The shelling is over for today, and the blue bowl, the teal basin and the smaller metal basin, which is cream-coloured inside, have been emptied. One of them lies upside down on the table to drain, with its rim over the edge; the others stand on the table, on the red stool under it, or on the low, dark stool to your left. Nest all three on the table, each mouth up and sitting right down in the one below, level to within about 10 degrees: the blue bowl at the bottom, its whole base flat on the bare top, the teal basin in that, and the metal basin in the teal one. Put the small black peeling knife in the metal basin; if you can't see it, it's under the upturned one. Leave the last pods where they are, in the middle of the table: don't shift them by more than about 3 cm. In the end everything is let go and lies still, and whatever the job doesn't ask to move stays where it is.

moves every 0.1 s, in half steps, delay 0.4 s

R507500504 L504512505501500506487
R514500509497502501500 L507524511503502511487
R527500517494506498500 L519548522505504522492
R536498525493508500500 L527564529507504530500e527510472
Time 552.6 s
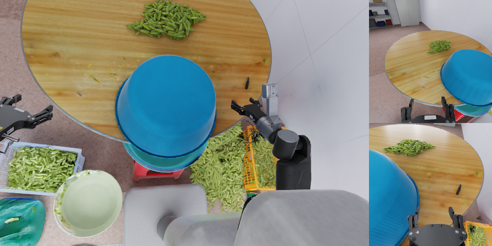C566 R598678345483559579597497523071e624669220 L439641307522557579596503471071e452647191

R547496534493508500500 L544582532511506535500e540512463
R555496537491510499500 L547596530512506541500
R560496540491510499500 L562600522515508540500
R562496541488510500500e602456559 L566596515515508540500
R569496541487512494500e598450559 L571592504516508538500
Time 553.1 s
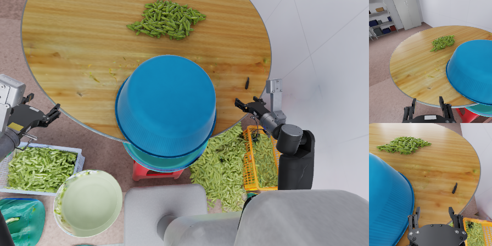C566 R604679348486563576598498519071e626669226 L441651313512556582592524470059e456649188

R569494541490512494500 L573588496519508538500
R559494537493508496500 L576586481519508533500
R545498530491506499500e538466538 L576580472520510532500
R534498521494506498500e532470527 L574574461521510530500
R527494517498504496500 L573570456522512528500
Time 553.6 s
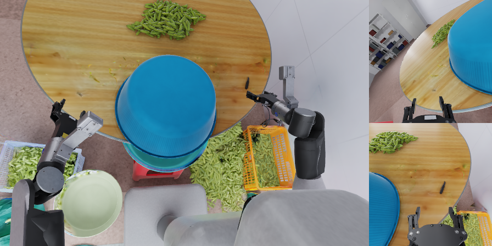C566 R617679357492570571599501510071e641662238 L454672318495542591572564474059e468651178

R512500507 L574564450522512526500
R503500502 L572562446522514526500
Re528478501 L572558442523516524500
Re535472501 L571556440523516524500
R507500500 L571554443524518522500
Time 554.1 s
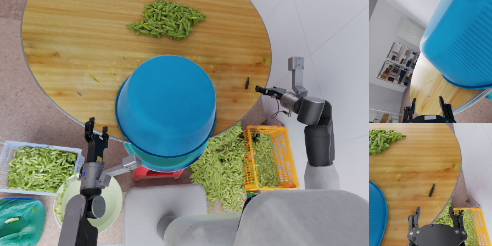C566 R626678363497574567600500505071e649656246 L471687311494518598546588487059e477650171

L573552444525520520500
Re527474503 L573550444526522519500
Re538466503 L576546446526524519500
R509502501 L571538459524522518500
L563530471524520515500
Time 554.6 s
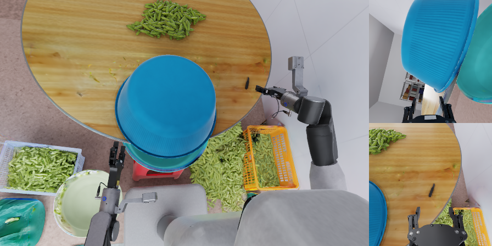C566 R626679363496574567600500506071e653652246 L489699297508493599523597505059e480652172

Re529468502 L549516490518514509500
Re537460502 L539508506511510505500
R508500498 L522500507505504503500
L507500504
hold
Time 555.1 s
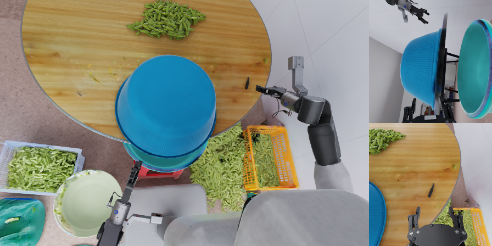C566 R626679363496574567600500506071e656649246 L507707285529474592511596524059e481659182

hold
hold
hold
hold
hold
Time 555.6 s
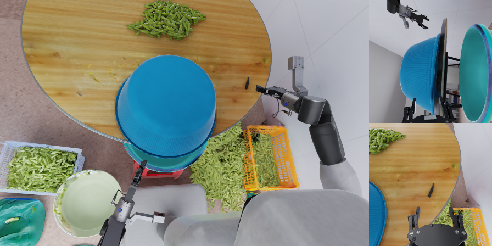C566 R626679363497574567600499506071e660645247 L510708286532471590510596527059e482661185

hold
L503498507
L506496513
L510492525
L513488536
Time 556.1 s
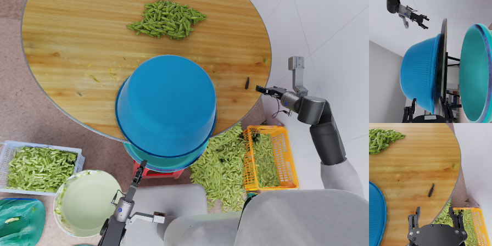C566 R626679363497574567600499506071e660645247 L510708286532471590510596527059e482661185

L515484540
L514482542
L510486532
L507488523
L504484509
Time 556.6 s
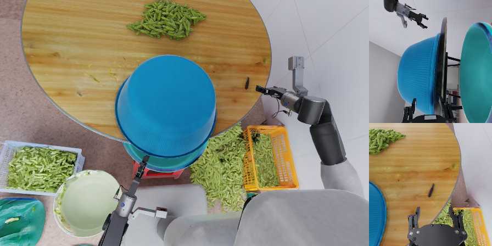C566 R626679363497574567600500506071e660645247 L512707291532472591509596526059e482662186

L501476503
L498460499
L496446502
L501416510
L505398515
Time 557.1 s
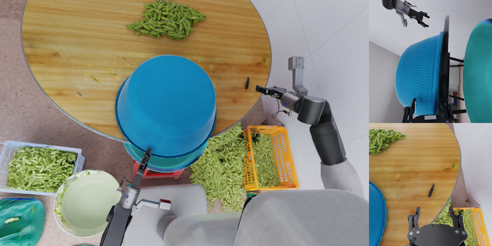C566 R626679363497574567600500506071e660645247 L515703297532471590510596527059e483662187

L507384519
L507380523
L510378530
L512382534
L516386543
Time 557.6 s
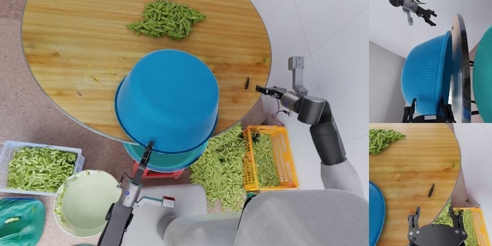C566 R626679363497574567600500506071e660645247 L515686300532473591509596526059e479657180

L518388549
L519388557
L521390560506502499500
L524394567507502497500
L526396568506500499500
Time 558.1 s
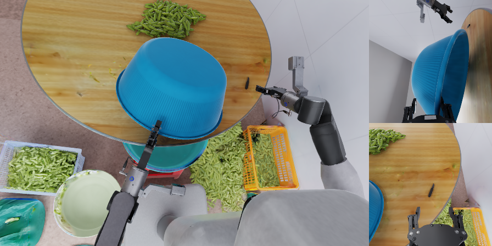C566 R626679363497574567600500506071e660645247 L519659309532473591509596525059e476654177

L523408564
L521418556507500497500
L515442540
L511458528
L506480513
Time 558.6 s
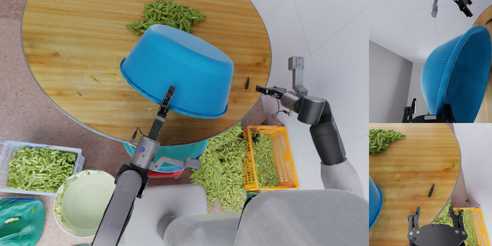C566 R626679363497574567600500506071e660645247 L524636326532473591509596525059e477662189

L502490504
hold
hold
hold
hold
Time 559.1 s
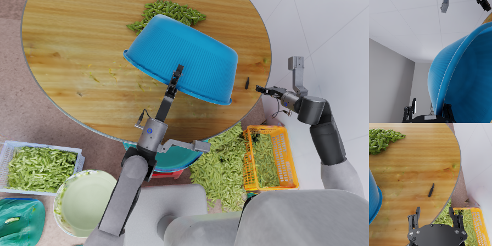C566 R626679363497574567600500506071e660645247 L527626333532471590510596528059e480666201

L505496510500502500460
L508496521500502500460
L510496525500500500460
L512496526500500500472
L511496528500500500485
L508500529499500502494
L505506518499500502495
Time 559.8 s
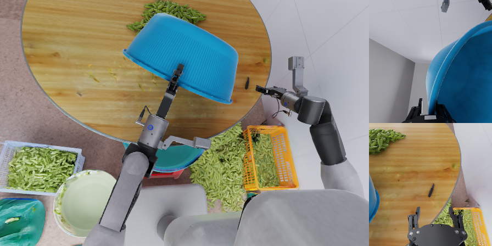C566 R626679363497574567600500506071e660645247 L528626336532471590510596527022e480667204

L502512508496500502495
L502516504
L502516504
L501516503
L501516503
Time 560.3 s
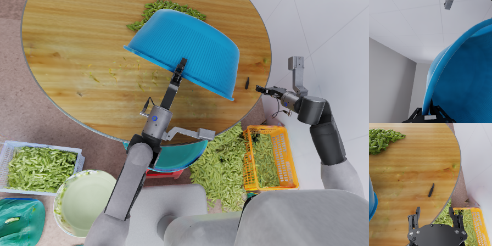C566 R626679363497574567600500506071e660645247 L530623341532469589511595529005e482669210

L501516503
L501516503
L501516503
L501516503
L501502503497500501496
L501490503500500500496
L501460503500502500495
L500432500
L508398503504510505496
L514372504506518509496
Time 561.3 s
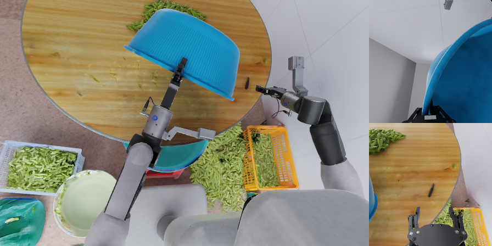C566 R626679363497574567600500506071e660645247 L530623341532470590511595529005e482669211

L529388511504530519496
L540412516501538524496
L543448518497538531496
L542466512495538530496
L542484505491538532496
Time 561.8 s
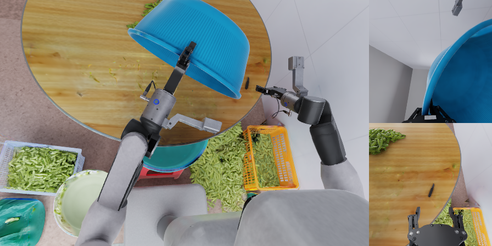C566 R626679363497574567600500506071e660645247 L534607343544476587509597523005e479667224

L542492501490538534496
L541498495490536534496
L542504489489536533496
L541508483488534535496
L541510481488534537496
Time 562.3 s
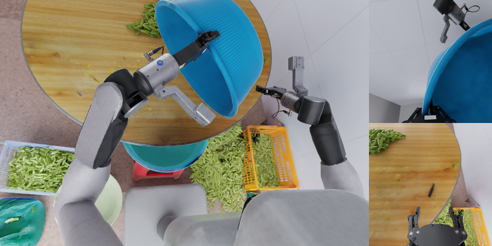C566 R626679363497574567600500506071e660645247 L546602345576500565489599513005e468655249

L538512477493532538496
L540514473494532539496e492400558
L539518468496530540496e493396552
L528522470498528544496
L525524468500526545496
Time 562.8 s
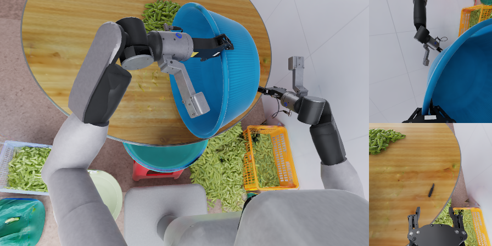C566 R626679363497574567600500506071e660645247 L557608341587535536460591508005e465637268

L528522463504526543496
L520528465507524545496e504380524
L510534469511522547496e508372517
L499540476514522549496
L495544478515522547496
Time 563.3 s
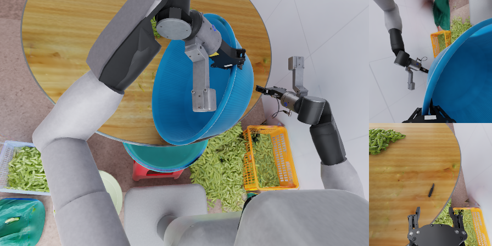C566 R626679363497574567600500506071e660645247 L565616332573567512432571517005e467615280

L489552484518522547496
L486558489521522546496e539426501
L483566494521526546496
L479572496521528546495
L478576501520528543495
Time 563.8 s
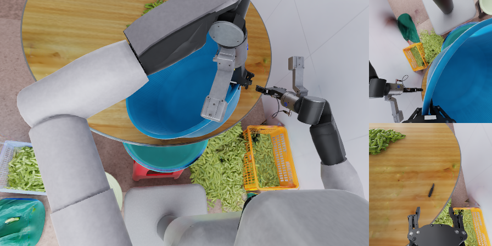C566 R626679363497574567600500506071e660645247 L566627325542590507415537538005e472590284

L478576501518530542495
L478576505517530541495
L478578505515530540495
L481570504510526532495
L485564502507522526495e537502505
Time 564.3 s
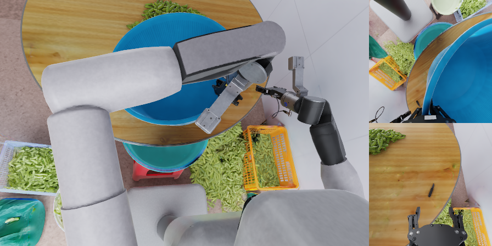C566 R626679363497574567600500506071e660645247 L561645324507598518420495560005e482581286

L489548503505514518495e528494501
L489532503504510512495
L494512506503506507495
L497504501e506494499
hold
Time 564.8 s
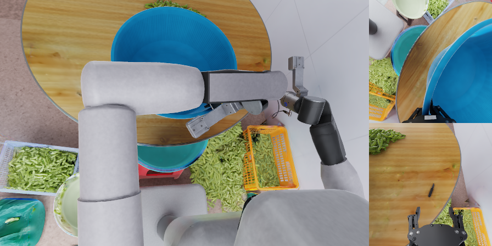C566 R626679363497574567600500506071e660645247 L556663325485595529440468573005e492582288

L498496506
L501496506
L502496504
L501496503
L501496503
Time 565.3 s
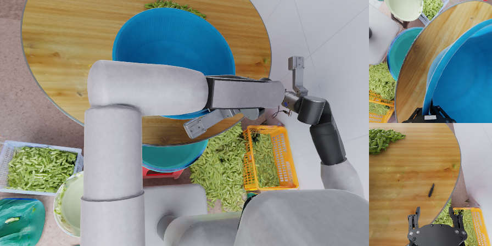C566 R626679363497574567600500506071e660645247 L555667325482594530444465575005e494582288

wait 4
L499510502
L497520501498500499495
L497538498493498496495
L497550498492498495495e498514503
L495550497493500496495e503504502
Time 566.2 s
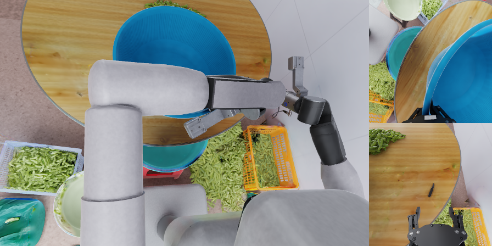C566 R626679363497574567600500506071e660645247 L555666326482593531444464575005e495582288

L493540500496500500495
L496532500
L498532496
L500528496e507500500
L500526496e509496501
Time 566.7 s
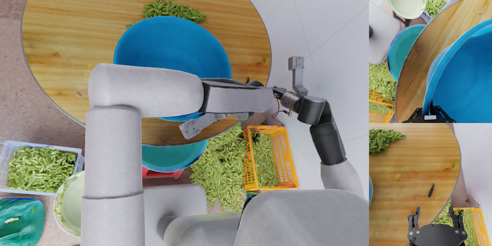C566 R626679363497574567600500506071e660645247 L555675327485595528443469576005e494585289

L498512499
L496506500
L497506498
L497506498
L497506498
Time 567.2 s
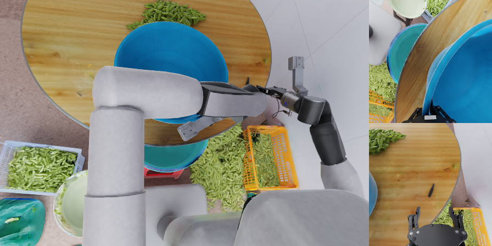C566 R626679363497574567600500506071e660645247 L555681326485595527443469576005e496587289

L497506498
L497506498
L497506498
L497506498498500499539
L497506498498500499539
L498506492496498500531
L500504493497500501511
L499504494
L499504494
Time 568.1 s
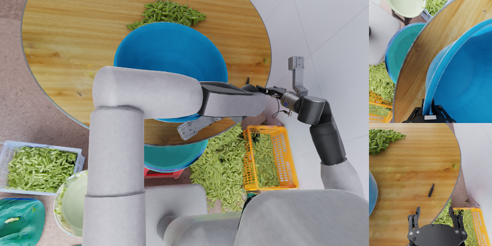C566 R626679363497574567600500506071e660645247 L555681327485595528443469576023e496587289

L499504494
L499504494
L499504494
L499504494
L504488490
L507472488
L513436482
L518410476
L528406452502506494500
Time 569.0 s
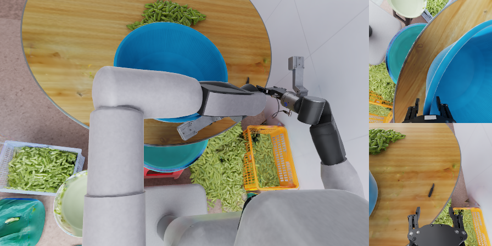C566 R626679363497574567600500506071e660645247 L554681327485595527443469576043e496586289

L537418426500510488500
L535494411496516488500
L529564412494520487500e483538513
L515616412489518491500
L503630428489516495500
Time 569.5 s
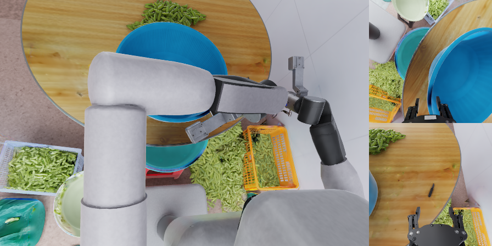C566 R626679363497574567600500506071e660645247 L559664318488596526443472577043e496575286

L493636436490514501500
L489638439493512503500
L486638439497510505500e506622506
L480638438497508508500e507630497
L476638437500504512500
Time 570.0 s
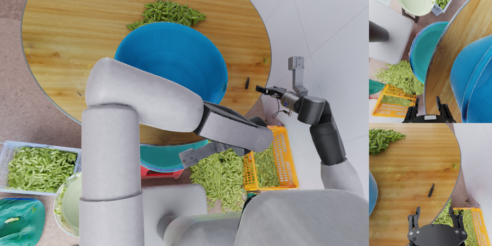C566 R626679363497574567600500506071e660645247 L563683302499597525453477585043e494585288

L471634441505504515500
L472620454506502513500e523602474
L470606465506498513500e513602468
L478580474502496508500
L489556484500496504500
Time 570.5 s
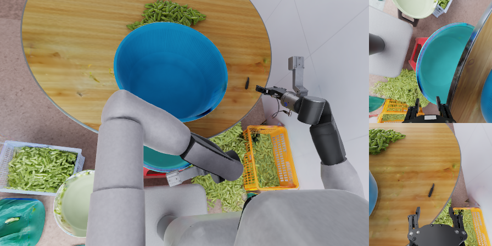C566 R626679363497574567600500506071e660645247 L558717291493596528461471587043e496611289

L497526493
L502510494e495518492
L503502495e492512495
L502502494
hold
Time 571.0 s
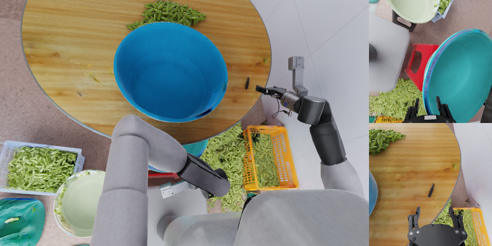C566 R626679363497574567600500506071e660645247 L553737287485593533462464585043e500628284

hold
hold
hold
hold
hold
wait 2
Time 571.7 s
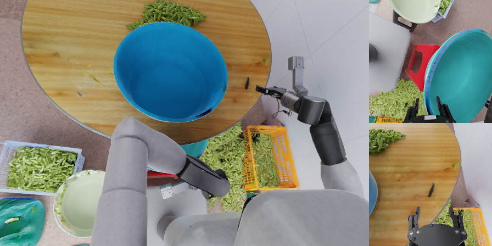C566 R626679363497574567600500506071e660645247 L553737286485593533462464585043e500630283

L496510502500500500515
L496518507500500500515
L490536515502500501510
L490550520e489542476
L489558517e488552471
L488560511
L491544511
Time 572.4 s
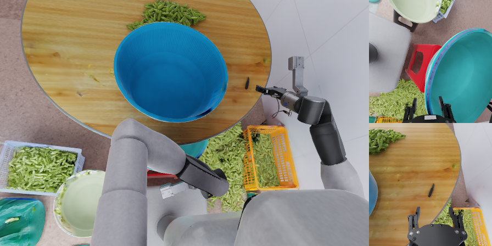C566 R626679363497574567600500506071e660645247 L553740287485594532462465585057e500632282

L495528511e495526482
L501514506e491520485
L498508496
hold
hold
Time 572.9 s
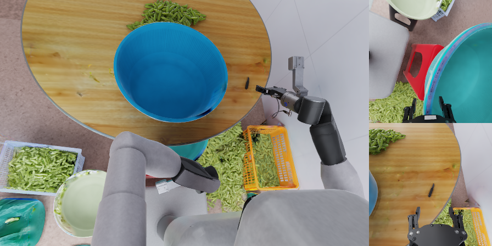C566 R626679363497574567600500506071e660645247 L551752291485593533463464585057e500640277

hold
L501498503501502498460
L501498503501502498460
L501498503500500500460
L502498501500500500473
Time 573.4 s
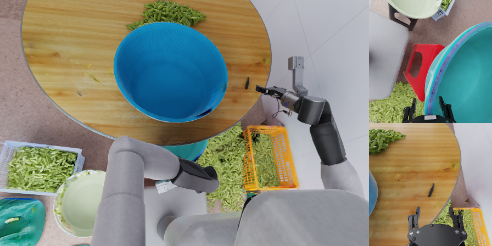C566 R626679363497574567600500506071e660645247 L550753291485593533462464585057e499642275

L503498499500500500487e496506495
L503498499500500500489e496506495
L501500498498500499489
L498500499500500500489
hold
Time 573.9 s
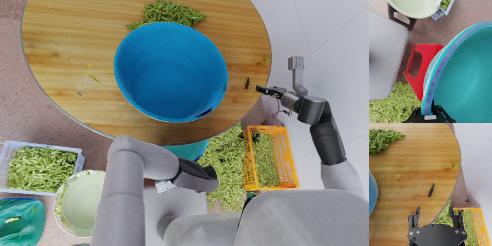C566 R626679363497574567600500506071e660645247 L550753292485593533462464585011e498642275

hold
hold
hold
L502488501
L503474499
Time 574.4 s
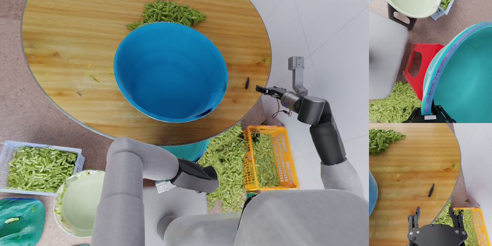C566 R626679363497574567600500506071e660645247 L551753292485593533462464585011e498642275

L494452501499500497490
L483436504499498497490
L441444515501490498490
L409460513499482497490
L380480510498476499490
L379490509498476499490
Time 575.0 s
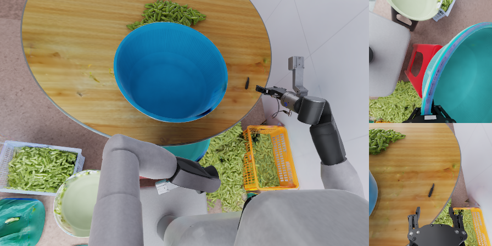C566 R626679363497574567600500506071e660645247 L550747290486594531462466586011e493640276

L376500505497476501490
L372504504499474502490
L372504504501474503490
L372504504500474504490
L373502503500474504490
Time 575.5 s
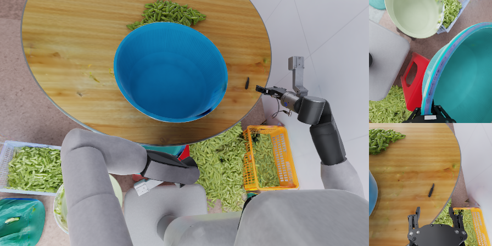C566 R626679363497574567600500506071e660645247 L526741290483595525447469579011e472633275

L370500503500474504490e430476446
L369498502500476504490e434476444
L370498501500474504490
L368496500500474504490
L366492503501474506490
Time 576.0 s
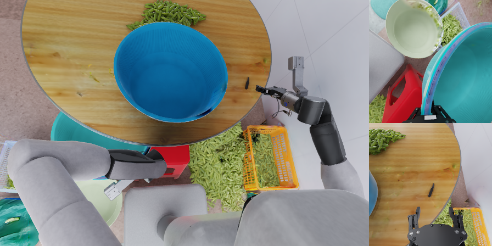C566 R626679363497574567600500506071e660645247 L495742289476595518431470566011e453626266

L364486502500476507490
L364484502501476506490
L363478504501476506490e466474445
L362472505500476507490e470478446
L367462508501478506490
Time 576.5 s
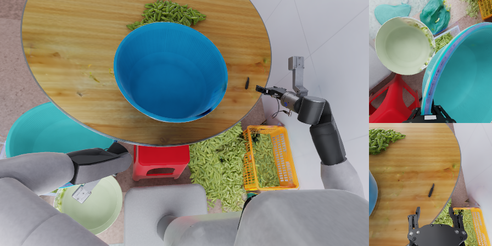C566 R626679363497574567600500506071e660645247 L463742287471595510419470550011e439619253

L369456510502480504490
L374440524504482505490
L380428533506484506490
L399412552508490505490
L414402562510496506490
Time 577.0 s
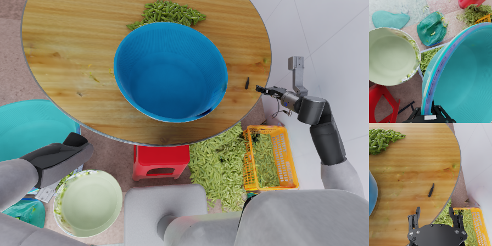C566 R626679363497574567600500506071e660645247 L432736287468595503411469535011e432612241

L436394575513500506490
L453388579514502504490
L474386583515508502490
L486384583515512502490
L507388582513514501490
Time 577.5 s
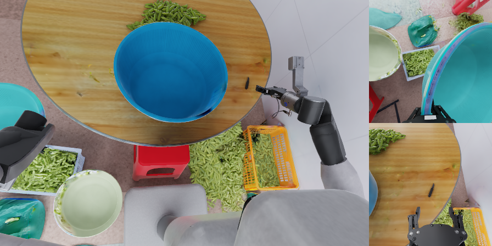C566 R626679363497574567600500506071e660645247 L408717296465594504410466526011e429604235

L522390582512516503490
L542398580511522502490
L555400577512526500490
L568408569510528499490
L575410564509528501490
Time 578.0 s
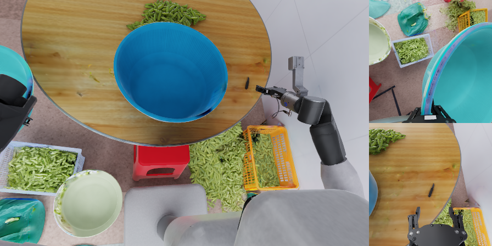C566 R626679363497574567600500506071e660645247 L405691314466593515412463531011e428597234

L585416556506528502490
L590416549506528502490e516446524
L592420541505530503490e518440521
L591416536505530503490
L596420527505530503490
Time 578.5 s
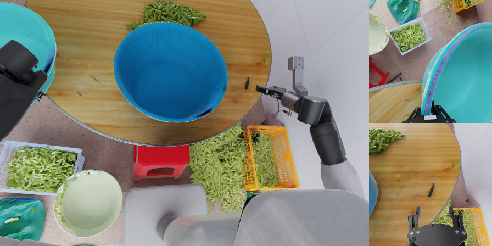C566 R626679363497574567600500506071e660645247 L422670329473592528421462548011e430590237

L599424522504530505490
L602428515504532505490e528436515
L604430511504532505490e534432514
L601432505503532507490
L604438499503532507490
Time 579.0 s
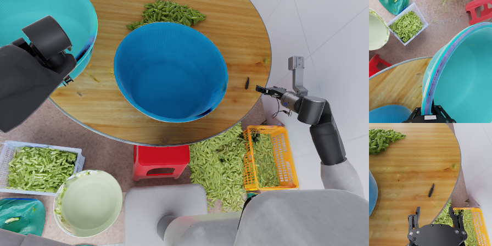C566 R626679363497574567600500506071e660645247 L447652336481592535435462566011e434578242

L610446491502532504490
L612450488502534504490
L611456482501534506490e541446509
L610460479501534506490e546446510
L605466476502534508490
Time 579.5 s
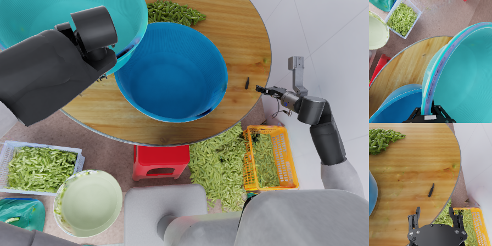C566 R626679363497574567600500506071e660645247 L473638335489592538456461581011e441565246

L608474471501534506490
L607486468501534506490
L603492468500534504490
L586506472500530504490e543472518
L569514477498524503490e541476517
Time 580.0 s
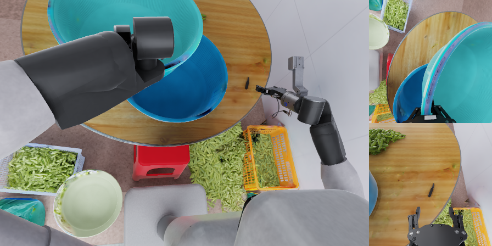C566 R626679363497574567600500506071e660645247 L501630329497592538482462591011e450555249

L542516489500516504490
L528514496501510503490
L516508501
L508500503
L503496507
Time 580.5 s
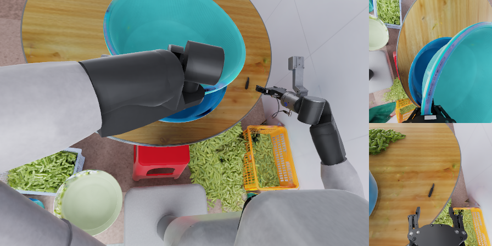C566 R626679363497574567600500506071e660645247 L522632320503593535506464593011e459550254

L503494507
L503494507
L503494507
L501496506
L502496504
L501498503
hold
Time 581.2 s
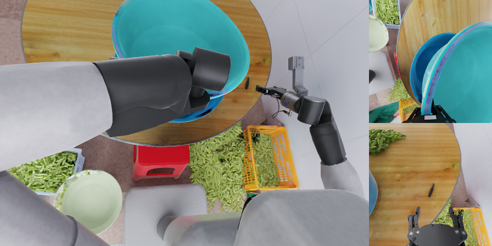C566 R626679363497574567600500506071e660645247 L525634320504594535509465593011e461550256

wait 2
L498512503
L497522505503500502490
L495550504503500502490
L495568504503500502490
L496588500493500503490e513522536
L498596496485500502490e524522541
L498584496485500502490
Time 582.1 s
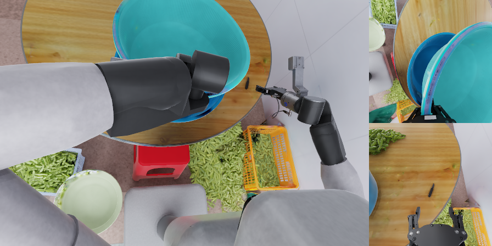C566 R626679363497574567600500506071e660645247 L525636322503592538510462592011e461551257

L497568498487498501490
L498550499490500501490
L498540499492500502490
L498532499494500501490
L499530497494500501490
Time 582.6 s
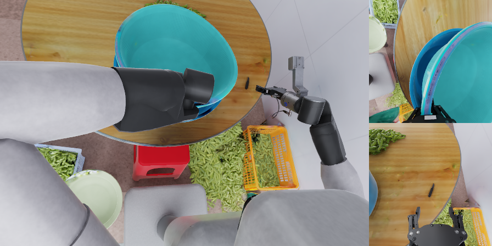C566 R626679363497574567600500506071e660645247 L524655323502594533511467594011e464557265

L499518497
L499508497
hold
hold
hold
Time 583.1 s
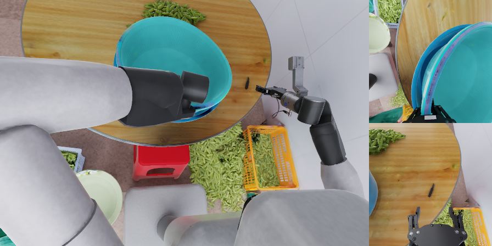C566 R626679363497574567600500506071e660645247 L524663323502596528511472595011e466560270

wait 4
L500500500500500500540
L500500500500500500540
L501500498498500499532
L500502496498500499512
hold
hold
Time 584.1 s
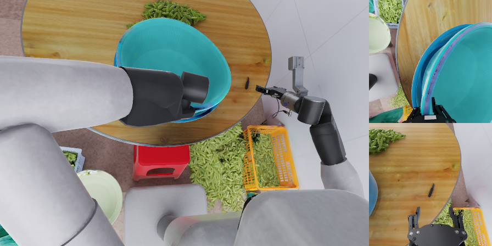C566 R626679363497574567600500506071e660645247 L524664323501596528511472595027e466561270

hold
hold
hold
hold
L499490490
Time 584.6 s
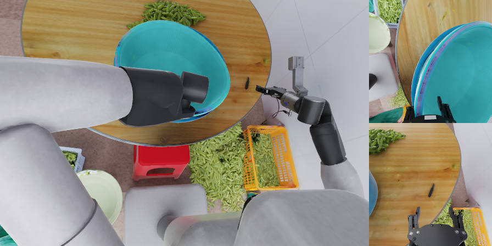C566 R626679363497574567600500506071e660645247 L524664323502596528511472595049e466561270

L498478480
L499442476
L500412474
L491432454496492495500
L479470432489484491500
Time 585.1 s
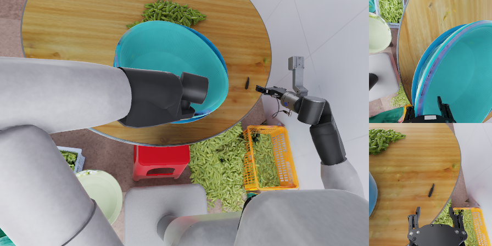C566 R626679363497574567600500506071e660645247 L524663321502596527511473596049e465560269

L472544428485482490500
L472596440485484490500
L471628437481484493500
L473632438480482494500
L473632441483482497500
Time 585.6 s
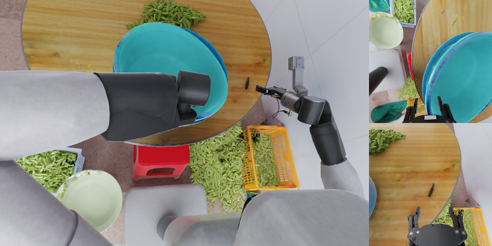C566 R626679363497574567600500506071e660645247 L521653309504598522503478598049e458556260

L473632441486482496500
L474630436488482497500
L472628435488480500500
L473626431490482501500
L473626431492482502500e479606492
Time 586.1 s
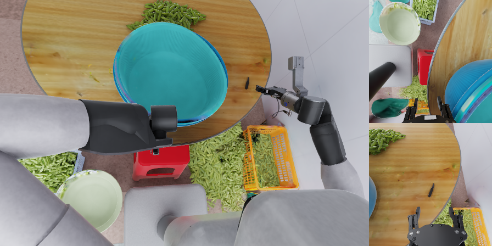C566 R626679363497574567600500506071e660645247 L515682296507599511486490599049e450574264

L471624425493480503500e477612481
L471622423495480504500
L470618420498480503500
L467616418498480506500e490598460
L464612411499480509500e491600450
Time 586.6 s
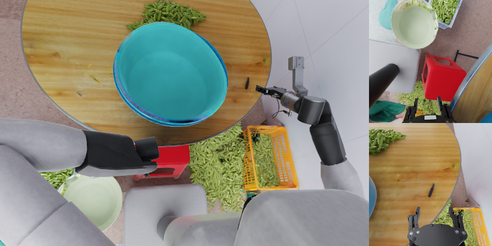C566 R626679363497574567600500506071e660645247 L508713282506600507470495595049e445597266

L467610410502480508500
L466608408504482509500
L464606407504482509500
L464602404505482510500e516584441
L462600403507484511500e520584435
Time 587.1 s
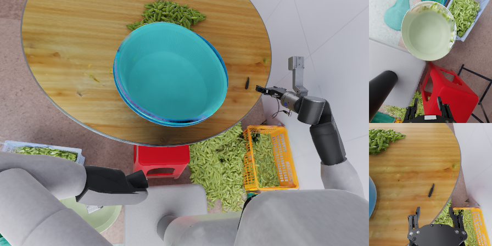C566 R626679363497574567600500506071e660645247 L500742264500600509454492588049e443621257

L462600398507484511500
L462600403509484513500
L461598412511486512500
L461598416511488512500
L466586434508490510500
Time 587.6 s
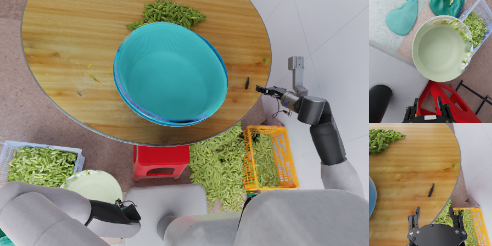C566 R626679363497574567600500506071e660645247 L490767243489598515441481578049e448641245

L474574451507494507500
L483554475506496506500
L491536485
L499516497
L501506498
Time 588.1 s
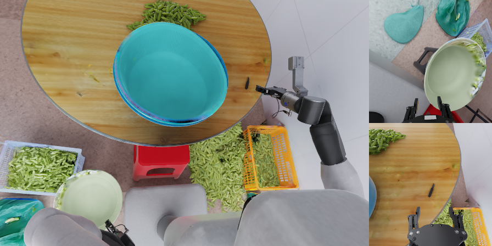C566 R626679363497574567600500506071e660645247 L481791225478595523434468569049e459657233

hold
hold
L503500502
L503500502
hold
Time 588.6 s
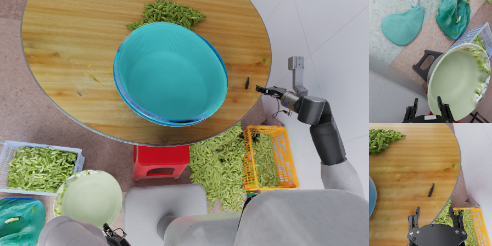C566 R626679363497574567600500506071e660645247 L478797222476594524434466567049e466662228

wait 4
L500508504
L497516508
L491532511
L486542510
L485548512
L484548511
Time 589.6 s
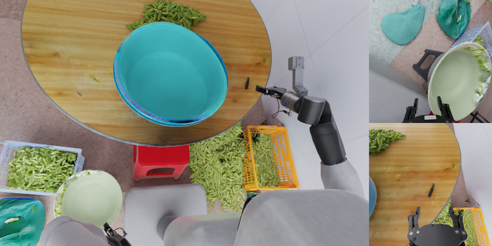C566 R626679363497574567600500506071e660645247 L479798222476594524434466567049e467663228

L487536509
L490524505
L494512501
L496504500
L497500498
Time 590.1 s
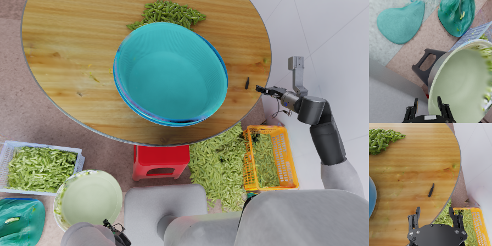C566 R626679363497574567600500506071e660645247 L477809226476594524434467567049e477667225

hold
hold
L496500500
L496500500
hold
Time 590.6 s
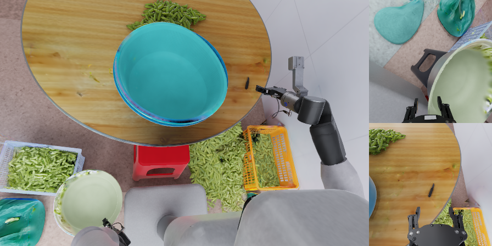C566 R626679363497574567600500506071e660645247 L476811226476594524434466567049e482669222

hold
L499500497503500499460
L498500499503500499460
L501500498500500500463
L503500502500500500482
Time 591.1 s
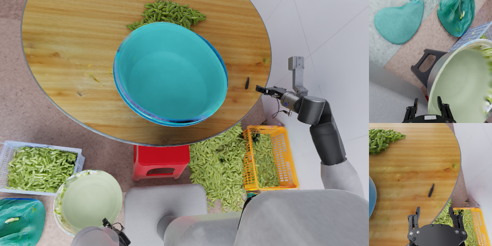C566 R626679363497574567600500506071e660645247 L476811226476594524434466567049e482669222

L502500501500500500492
L502500501500500500492
L502500501500500500492
L503492499502500501492
L504486498505500503492
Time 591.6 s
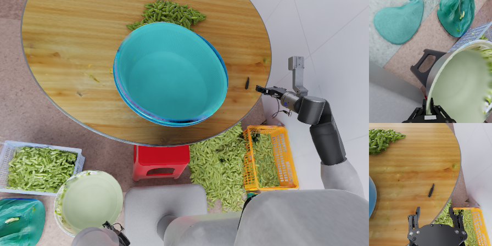C566 R626679363497574567600500506071e660645247 L475811226476594525434465567009e482669222

L498470496507500507492
L496456495510500511492
L496434500510500511492
L490416508511500512492
L468410532508496510492
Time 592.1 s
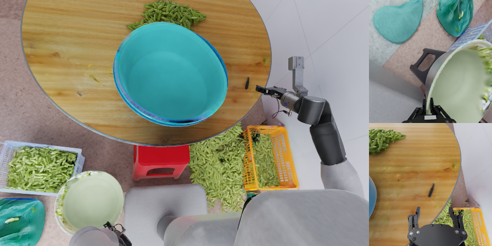C566 R626679363497574567600500506071e660645247 L476809226474593527435463566009e479668223

L454412551505492508492
L431416575503490507492
L425422585502488504492
L418426593501486503492
L416430596499486502492
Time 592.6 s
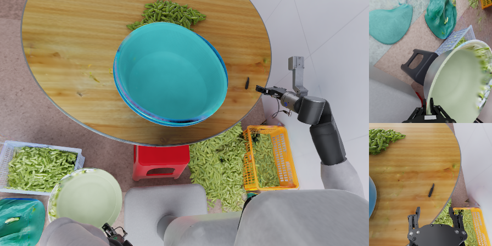C566 R626679363497574567600500506071e660645247 L474790228465588533438452562009e464661228

L412428598499486502492e434418508
L410428597501486503492e442420499
L410426594502486504492
L413424594502486504492
L414420592503486502492
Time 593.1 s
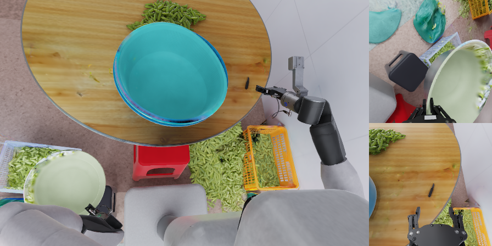C566 R626679363497574567600500506071e660645247 L456772248461588528432452556009e445643237

L414418592503486502492
L414414588503486502492
L417410587503488502492
L418406585505488503492
L420402586507488504492
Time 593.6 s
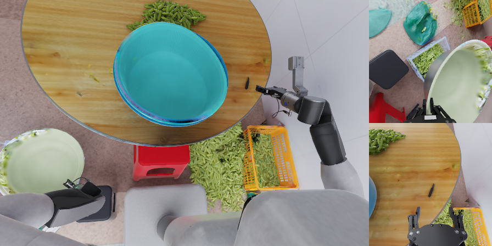C566 R626679363497574567600500506071e660645247 L436755269458588522427453549009e434625236

L426398584507490504492
L430394581507492504492
L439390582508494503492
L443388582510494504492
L457384584512496503492e496482488
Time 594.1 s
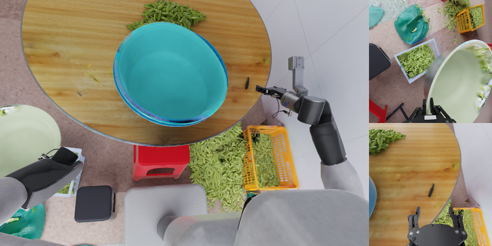C566 R626679363497574567600500506071e660645247 L418734288455588518422452541009e429612233

L468382584512500503492e496484491
L486384583513504501492
L500386583513508501492
L521390584513514499492
L539396584513518499492
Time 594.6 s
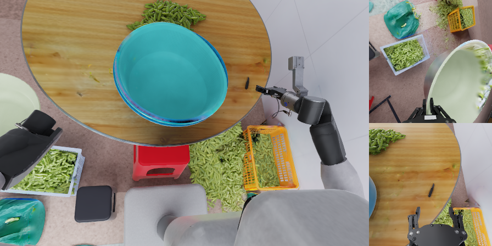C566 R626679363497574567600500506071e660645247 L407708306454586520422450536009e428605231

L560404581511522497492
L572412574509524496492
L582416566508524495492
L586418559507526497492e510458530
L591418550506528499492e510452530
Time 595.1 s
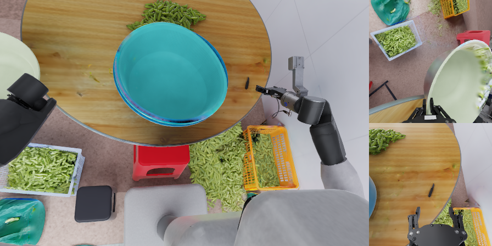C566 R626679363497574567600500506071e660645247 L413683326459585532425448541009e428600232

L594414545504528500492
L597416537503526502492
L600418530503526502492
L600420521503528502492
L602420515505528503492e522438521
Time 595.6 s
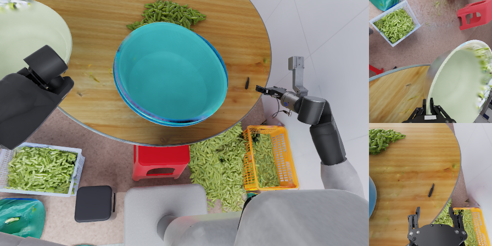C566 R626679363497574567600500506071e660645247 L435664339472586543434450556009e430592239

L604426507504528505492e525432520
L604424504503528507492
L608432494501530506492
L612440488501530506492
L612446483503532507492e536436513
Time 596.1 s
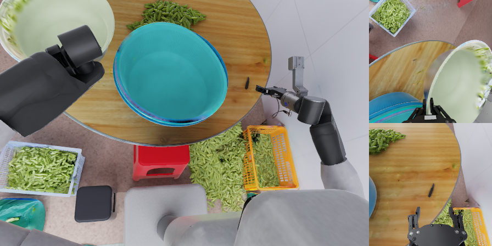C566 R626679363497574567600500506071e660645247 L461647343482586548449450570009e434581245

L612452476501532506492e543430511
L607460473502532508492
L609468469502532508492
L611484463500534507492
L606496463500534507492e550452515
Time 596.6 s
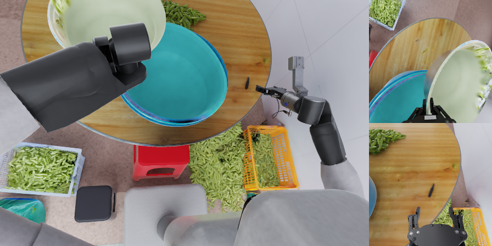C566 R626679363497574567600500506071e660645247 L490634338493586550471450582009e442568250

L584516468498528506492e547460515
L560526479500522507492
L535528489498512503492
L525528494496508502492
L511512502e514490504
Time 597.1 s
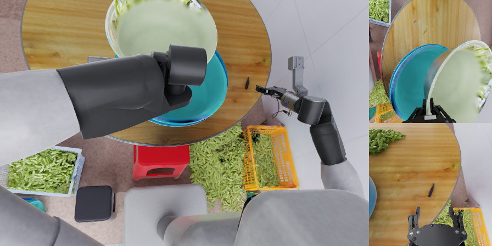C566 R626679363497574567600500506071e660645247 L517631329502587549498451587009e452557255

L504500505e509488496
L499492509
L499494509
L500494507
L500494507
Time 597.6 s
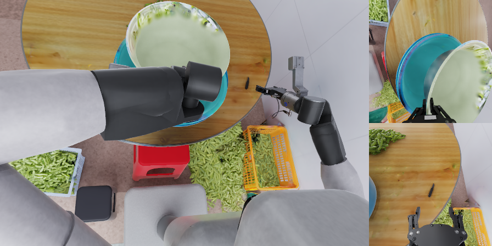C566 R626679363497574567600500506071e660645247 L524638325504589546507454588009e458555259

L500494504
L501496503
hold
hold
hold
hold
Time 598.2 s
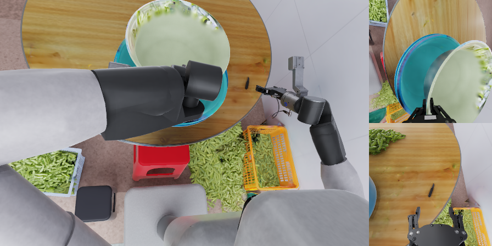C566 R626679363497574567600500506071e660645247 L524637326504588547507453588009e458554258

L501510503
L501522503497500498492
L500548500493500496492
L499566502492500495492
L499584502488500497492e514518530
L500594504486500500492e525520539
L497596505486500503492
L498596503485500502492
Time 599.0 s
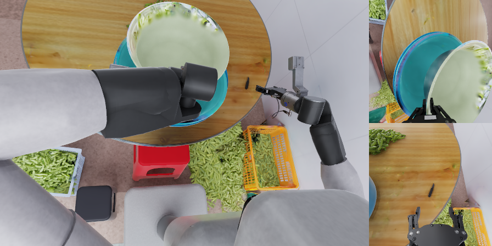C566 R626679363497574567600500506071e660645247 L525642328506589546506454588009e458557261

L499580502487500501492
L499564502490500501492
L500546500494500501492
L498538499494500501492
L498532499
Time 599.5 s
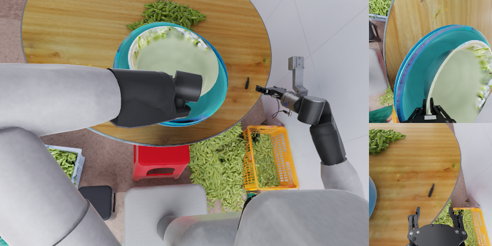C566 R626679363497574567600500506071e660645247 L525664330507593536506463593009e462564270

L498528499494500501492
L502518497
L502508497e497514505
L502504497e495512504
L502504497
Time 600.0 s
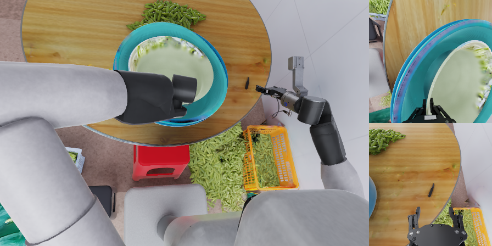C566 R626679363497574567600500506071e660645247 L524673331506594533506467594009e464569274

L500502496
hold
hold
hold
hold
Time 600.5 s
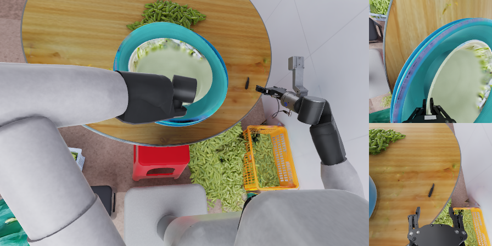C566 R626679363497574567600500506071e660645247 L525675330506595531507468595009e464571275

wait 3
R497508508498504503467 L500500500500500500516
R497516517495508504467 L500500500500500500516
R488530530489516507478 L498484496500500500513
R483538541485522509494e457510560 L495468492
R473544547480528509500e440504580 L486440482499496497500
R481544549476534501500 L476420471496492495500
R473546547478526501500 L438430468488480490500
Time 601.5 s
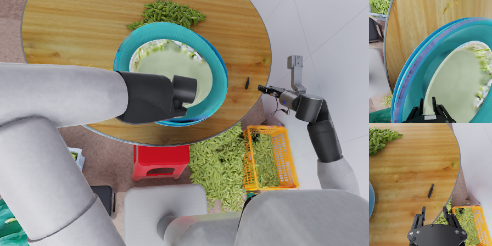C566 R627681365499576565600501500041e657646250 L525674330506595531507468595022e463570274

R474546541484518499500 L406450465482470484500
R491538530489512498500e472480544 L384472463477464481500
R494530520496506500500e492480528 L385482461477462481500
R505512510 L383492464478460482500e421552419
R503504502 L382496461478458482500e426566418
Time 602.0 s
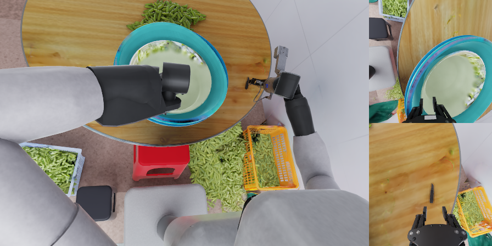C566 R623694375511587549597501476038e641649267 L516660324509596526496475597024e455565263

L387504457480456480500
L387506457481456481500
Re511488505 L389508459483454482500
Re514486504 L391510460482452484500e469564426
R504498500 L406512465485456486500e476562440
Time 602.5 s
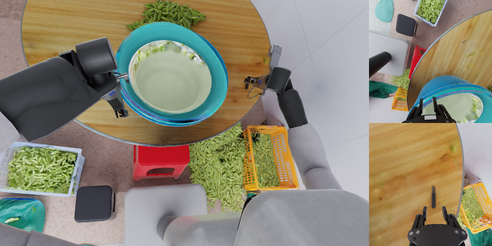C566 R622699378513588545596500472038e638646272 L487656313519598511461497592024e436573243

L424514471488460485500
L449510480491470487500
L464508489495478492500
L483506494498490496500
L495504497
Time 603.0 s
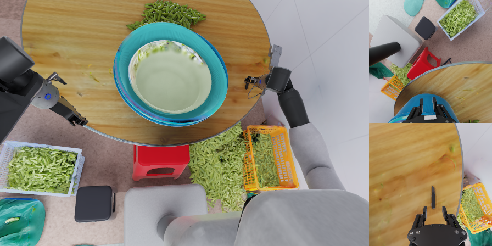C566 R622699379514588545596500471038e639645273 L461658303529596506430517569024e428586225

hold
hold
L502502497
L502502497
hold
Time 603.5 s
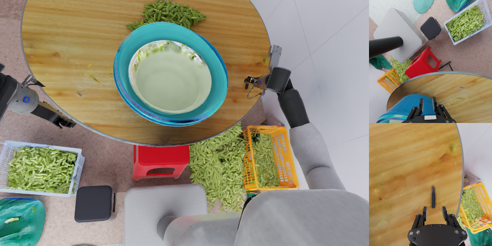C566 R622699378514588545596500471038e639645273 L454660302533594507422522559024e427590221

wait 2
R502504504
R503510507
R503512507
R500514507
R500514507
R501512506
R501512506e503490507
R502512508e502488508
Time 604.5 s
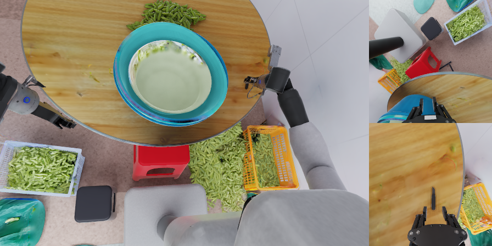C566 R623700380513588546596500472038e639644274 L455660301533594507423523559024e427590221

R507510507
R506510506498498499500
R503514507
R503512507
R501512506
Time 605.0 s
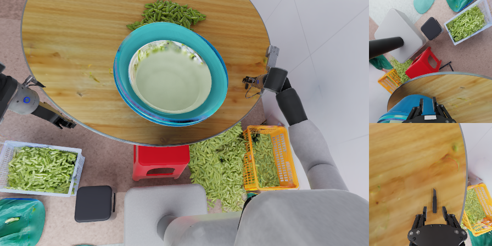C566 R623703381513588545596500472038e639643275 L455660301533594507423523559024e427590221

R500514507
R500510504
R501510503
R501512506
R501512503
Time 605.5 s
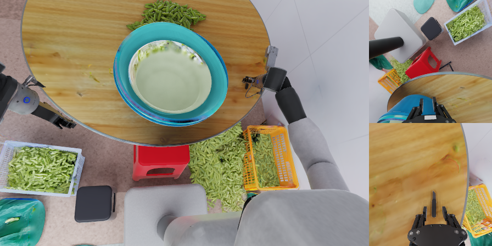C566 R624706383513588545596500472038e638642276 L455660301533594507423523559024e427590221

R499510502
R500514500
R500512500
R501514498
R498516499
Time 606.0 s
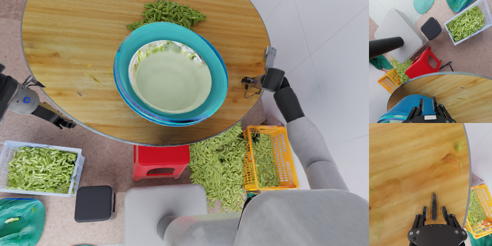C566 R624708384513588545596500472038e637641277 L455660301533594507423523559024e427590221

R499518497
R500500500500500500500
R500500500
hold
hold
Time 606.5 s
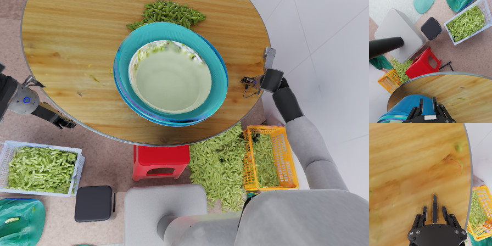C566 R624710385513588546596500472038e636641278 L455660301533594507423523559024e427590221

R498502499500500500462
R498504499500500500462
R500502500500500500475
R500502500500500500489
R500502500500500500489
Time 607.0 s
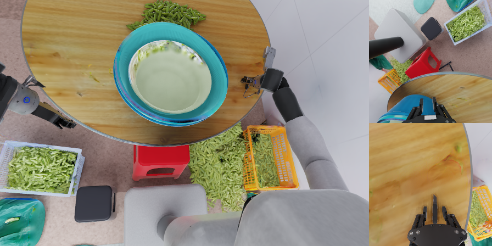C566 R624709385513588546596500472032e636641278 L455660301533594507423523559024e427590221

R500502500500500500489
R500484500
R500466500
R495428504504496500490
R491400506506494502490
R465382511511488505490
R440372512515484507490
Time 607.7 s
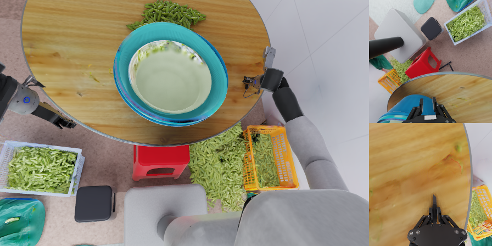C566 R624708385513588546596500472011e636641278 L455660301533594507423523559024e427590221

R414380509518478509490
R403390508517476511490
R392404498515476510490
R383406498517474511490
R376416490516474512490e494480517
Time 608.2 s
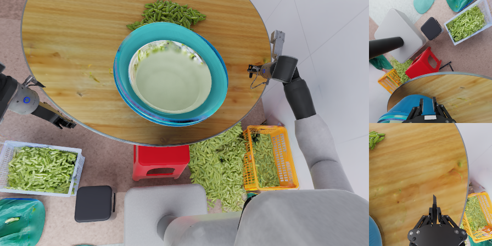C566 R614684386505585553598505482011e639639278 L455660301533594507423523559024e427590221

R376418486514474511490e493476522
R380424481512474507490
R373426477511474509490
R368436469509474508490
R367442464508474505490e467474529
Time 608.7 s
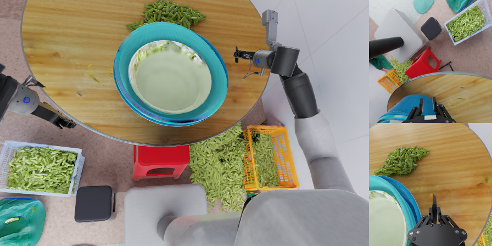C566 R586661385485577562599516505011e637637281 L455660301533594507423523559024e427590221

R363460459505474503490e463472529
R367470456502474501490
R375518454495478497490
R387556457491482492490
R421604464486488489490e454504506
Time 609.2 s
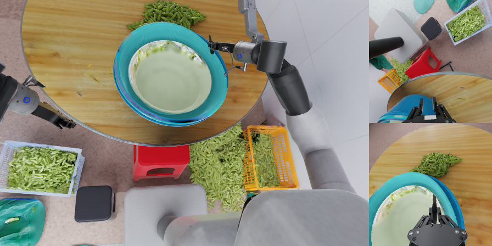C566 R554647377466571562594521528011e629633286 L455660301533594507423523559024e427590221

R449626472485494486490e464508501
R480640483485500483490
R485644479484500485490
R496636481486502484490
R499628478486502484490
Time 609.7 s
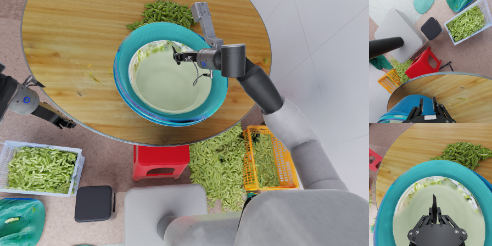C566 R528659368461577551589519540011e616632290 L455660301533594507423523559024e427590221

R500596481489502491490
R501570487493502493490
R503548492496502495490
R501538491498500496490
R502520497
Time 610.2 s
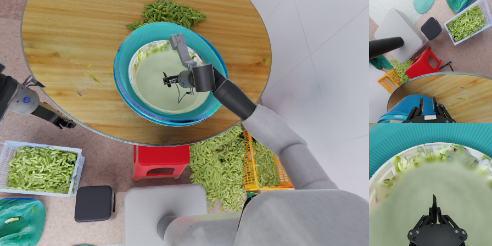C566 R525692363472587541592512538011e608637288 L455660301533594507423523559024e427590221

R501506498
hold
hold
R500498500500500500521
R500498500500500500521
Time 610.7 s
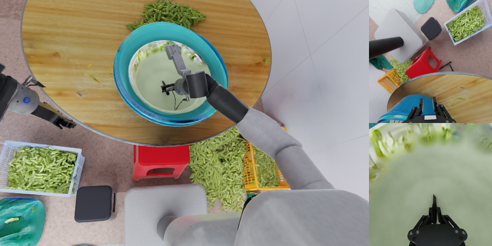C566 R526702361475589539592510537011e606639287 L455660301533594507423523559024e427590221

R499500502500500500518
R500500500
hold
hold
hold
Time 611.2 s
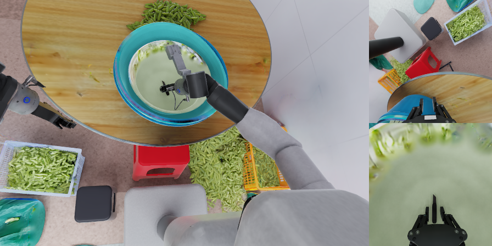C566 R526702361475589539593510537029e606639287 L455660301533594507423523559024e427590221

R501484503502500501500
R498466506502500504500
R497428512506498509500
R498402518510498511500
R502374523513498513500
R504360524515498514500
R514352523516500515500
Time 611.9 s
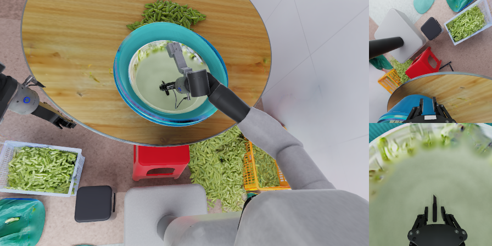C566 R526697362473588539592511537031e607638287 L455660301533594507423523559024e427590221

R521354516518500516500
R538374477514500511500
R553392439507500507500
R551424419e582476490
R548444419e585464489
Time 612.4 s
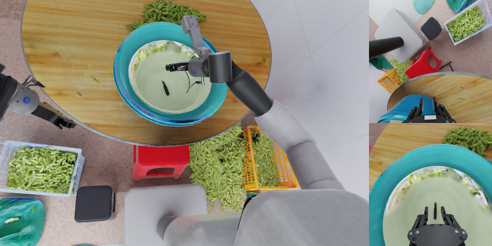C566 R527665366463579548590518540031e616633290 L455660301533594507423523559024e427590221

R542464441
R527474460
R513488480
R505494496e516480501
Re512482503
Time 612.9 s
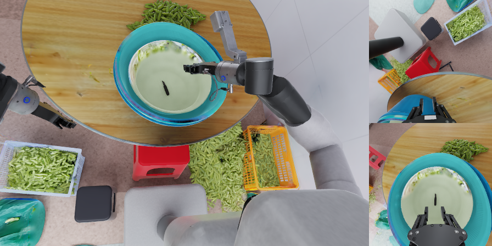C566 R539644350459576551589520540031e632628288 L455660301533594507423523559024e427590221

hold
hold
hold
hold
hold
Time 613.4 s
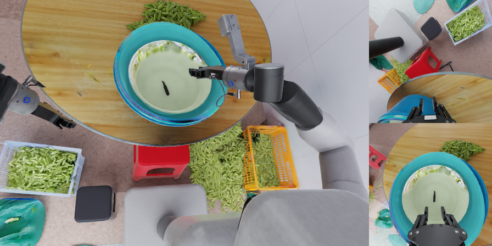C566 R541642347460575552589520541031e637625287 L455660301533594507423523559024e427590221

hold
hold
hold
hold
hold
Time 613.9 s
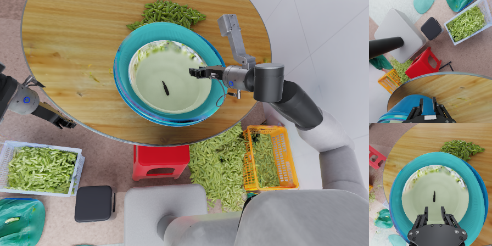C566 R541642347460575552589520541031e637625287 L455660301533594507423523559024e427590221

hold
hold
hold
hold
hold
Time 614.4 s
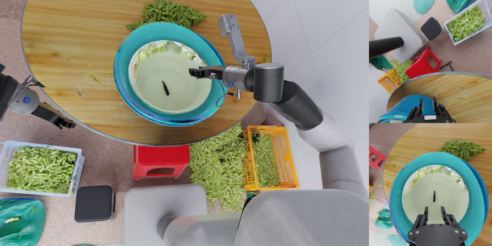C566 R541642347460575552589520541031e637625287 L455660301533594507423523559024e427590221

done
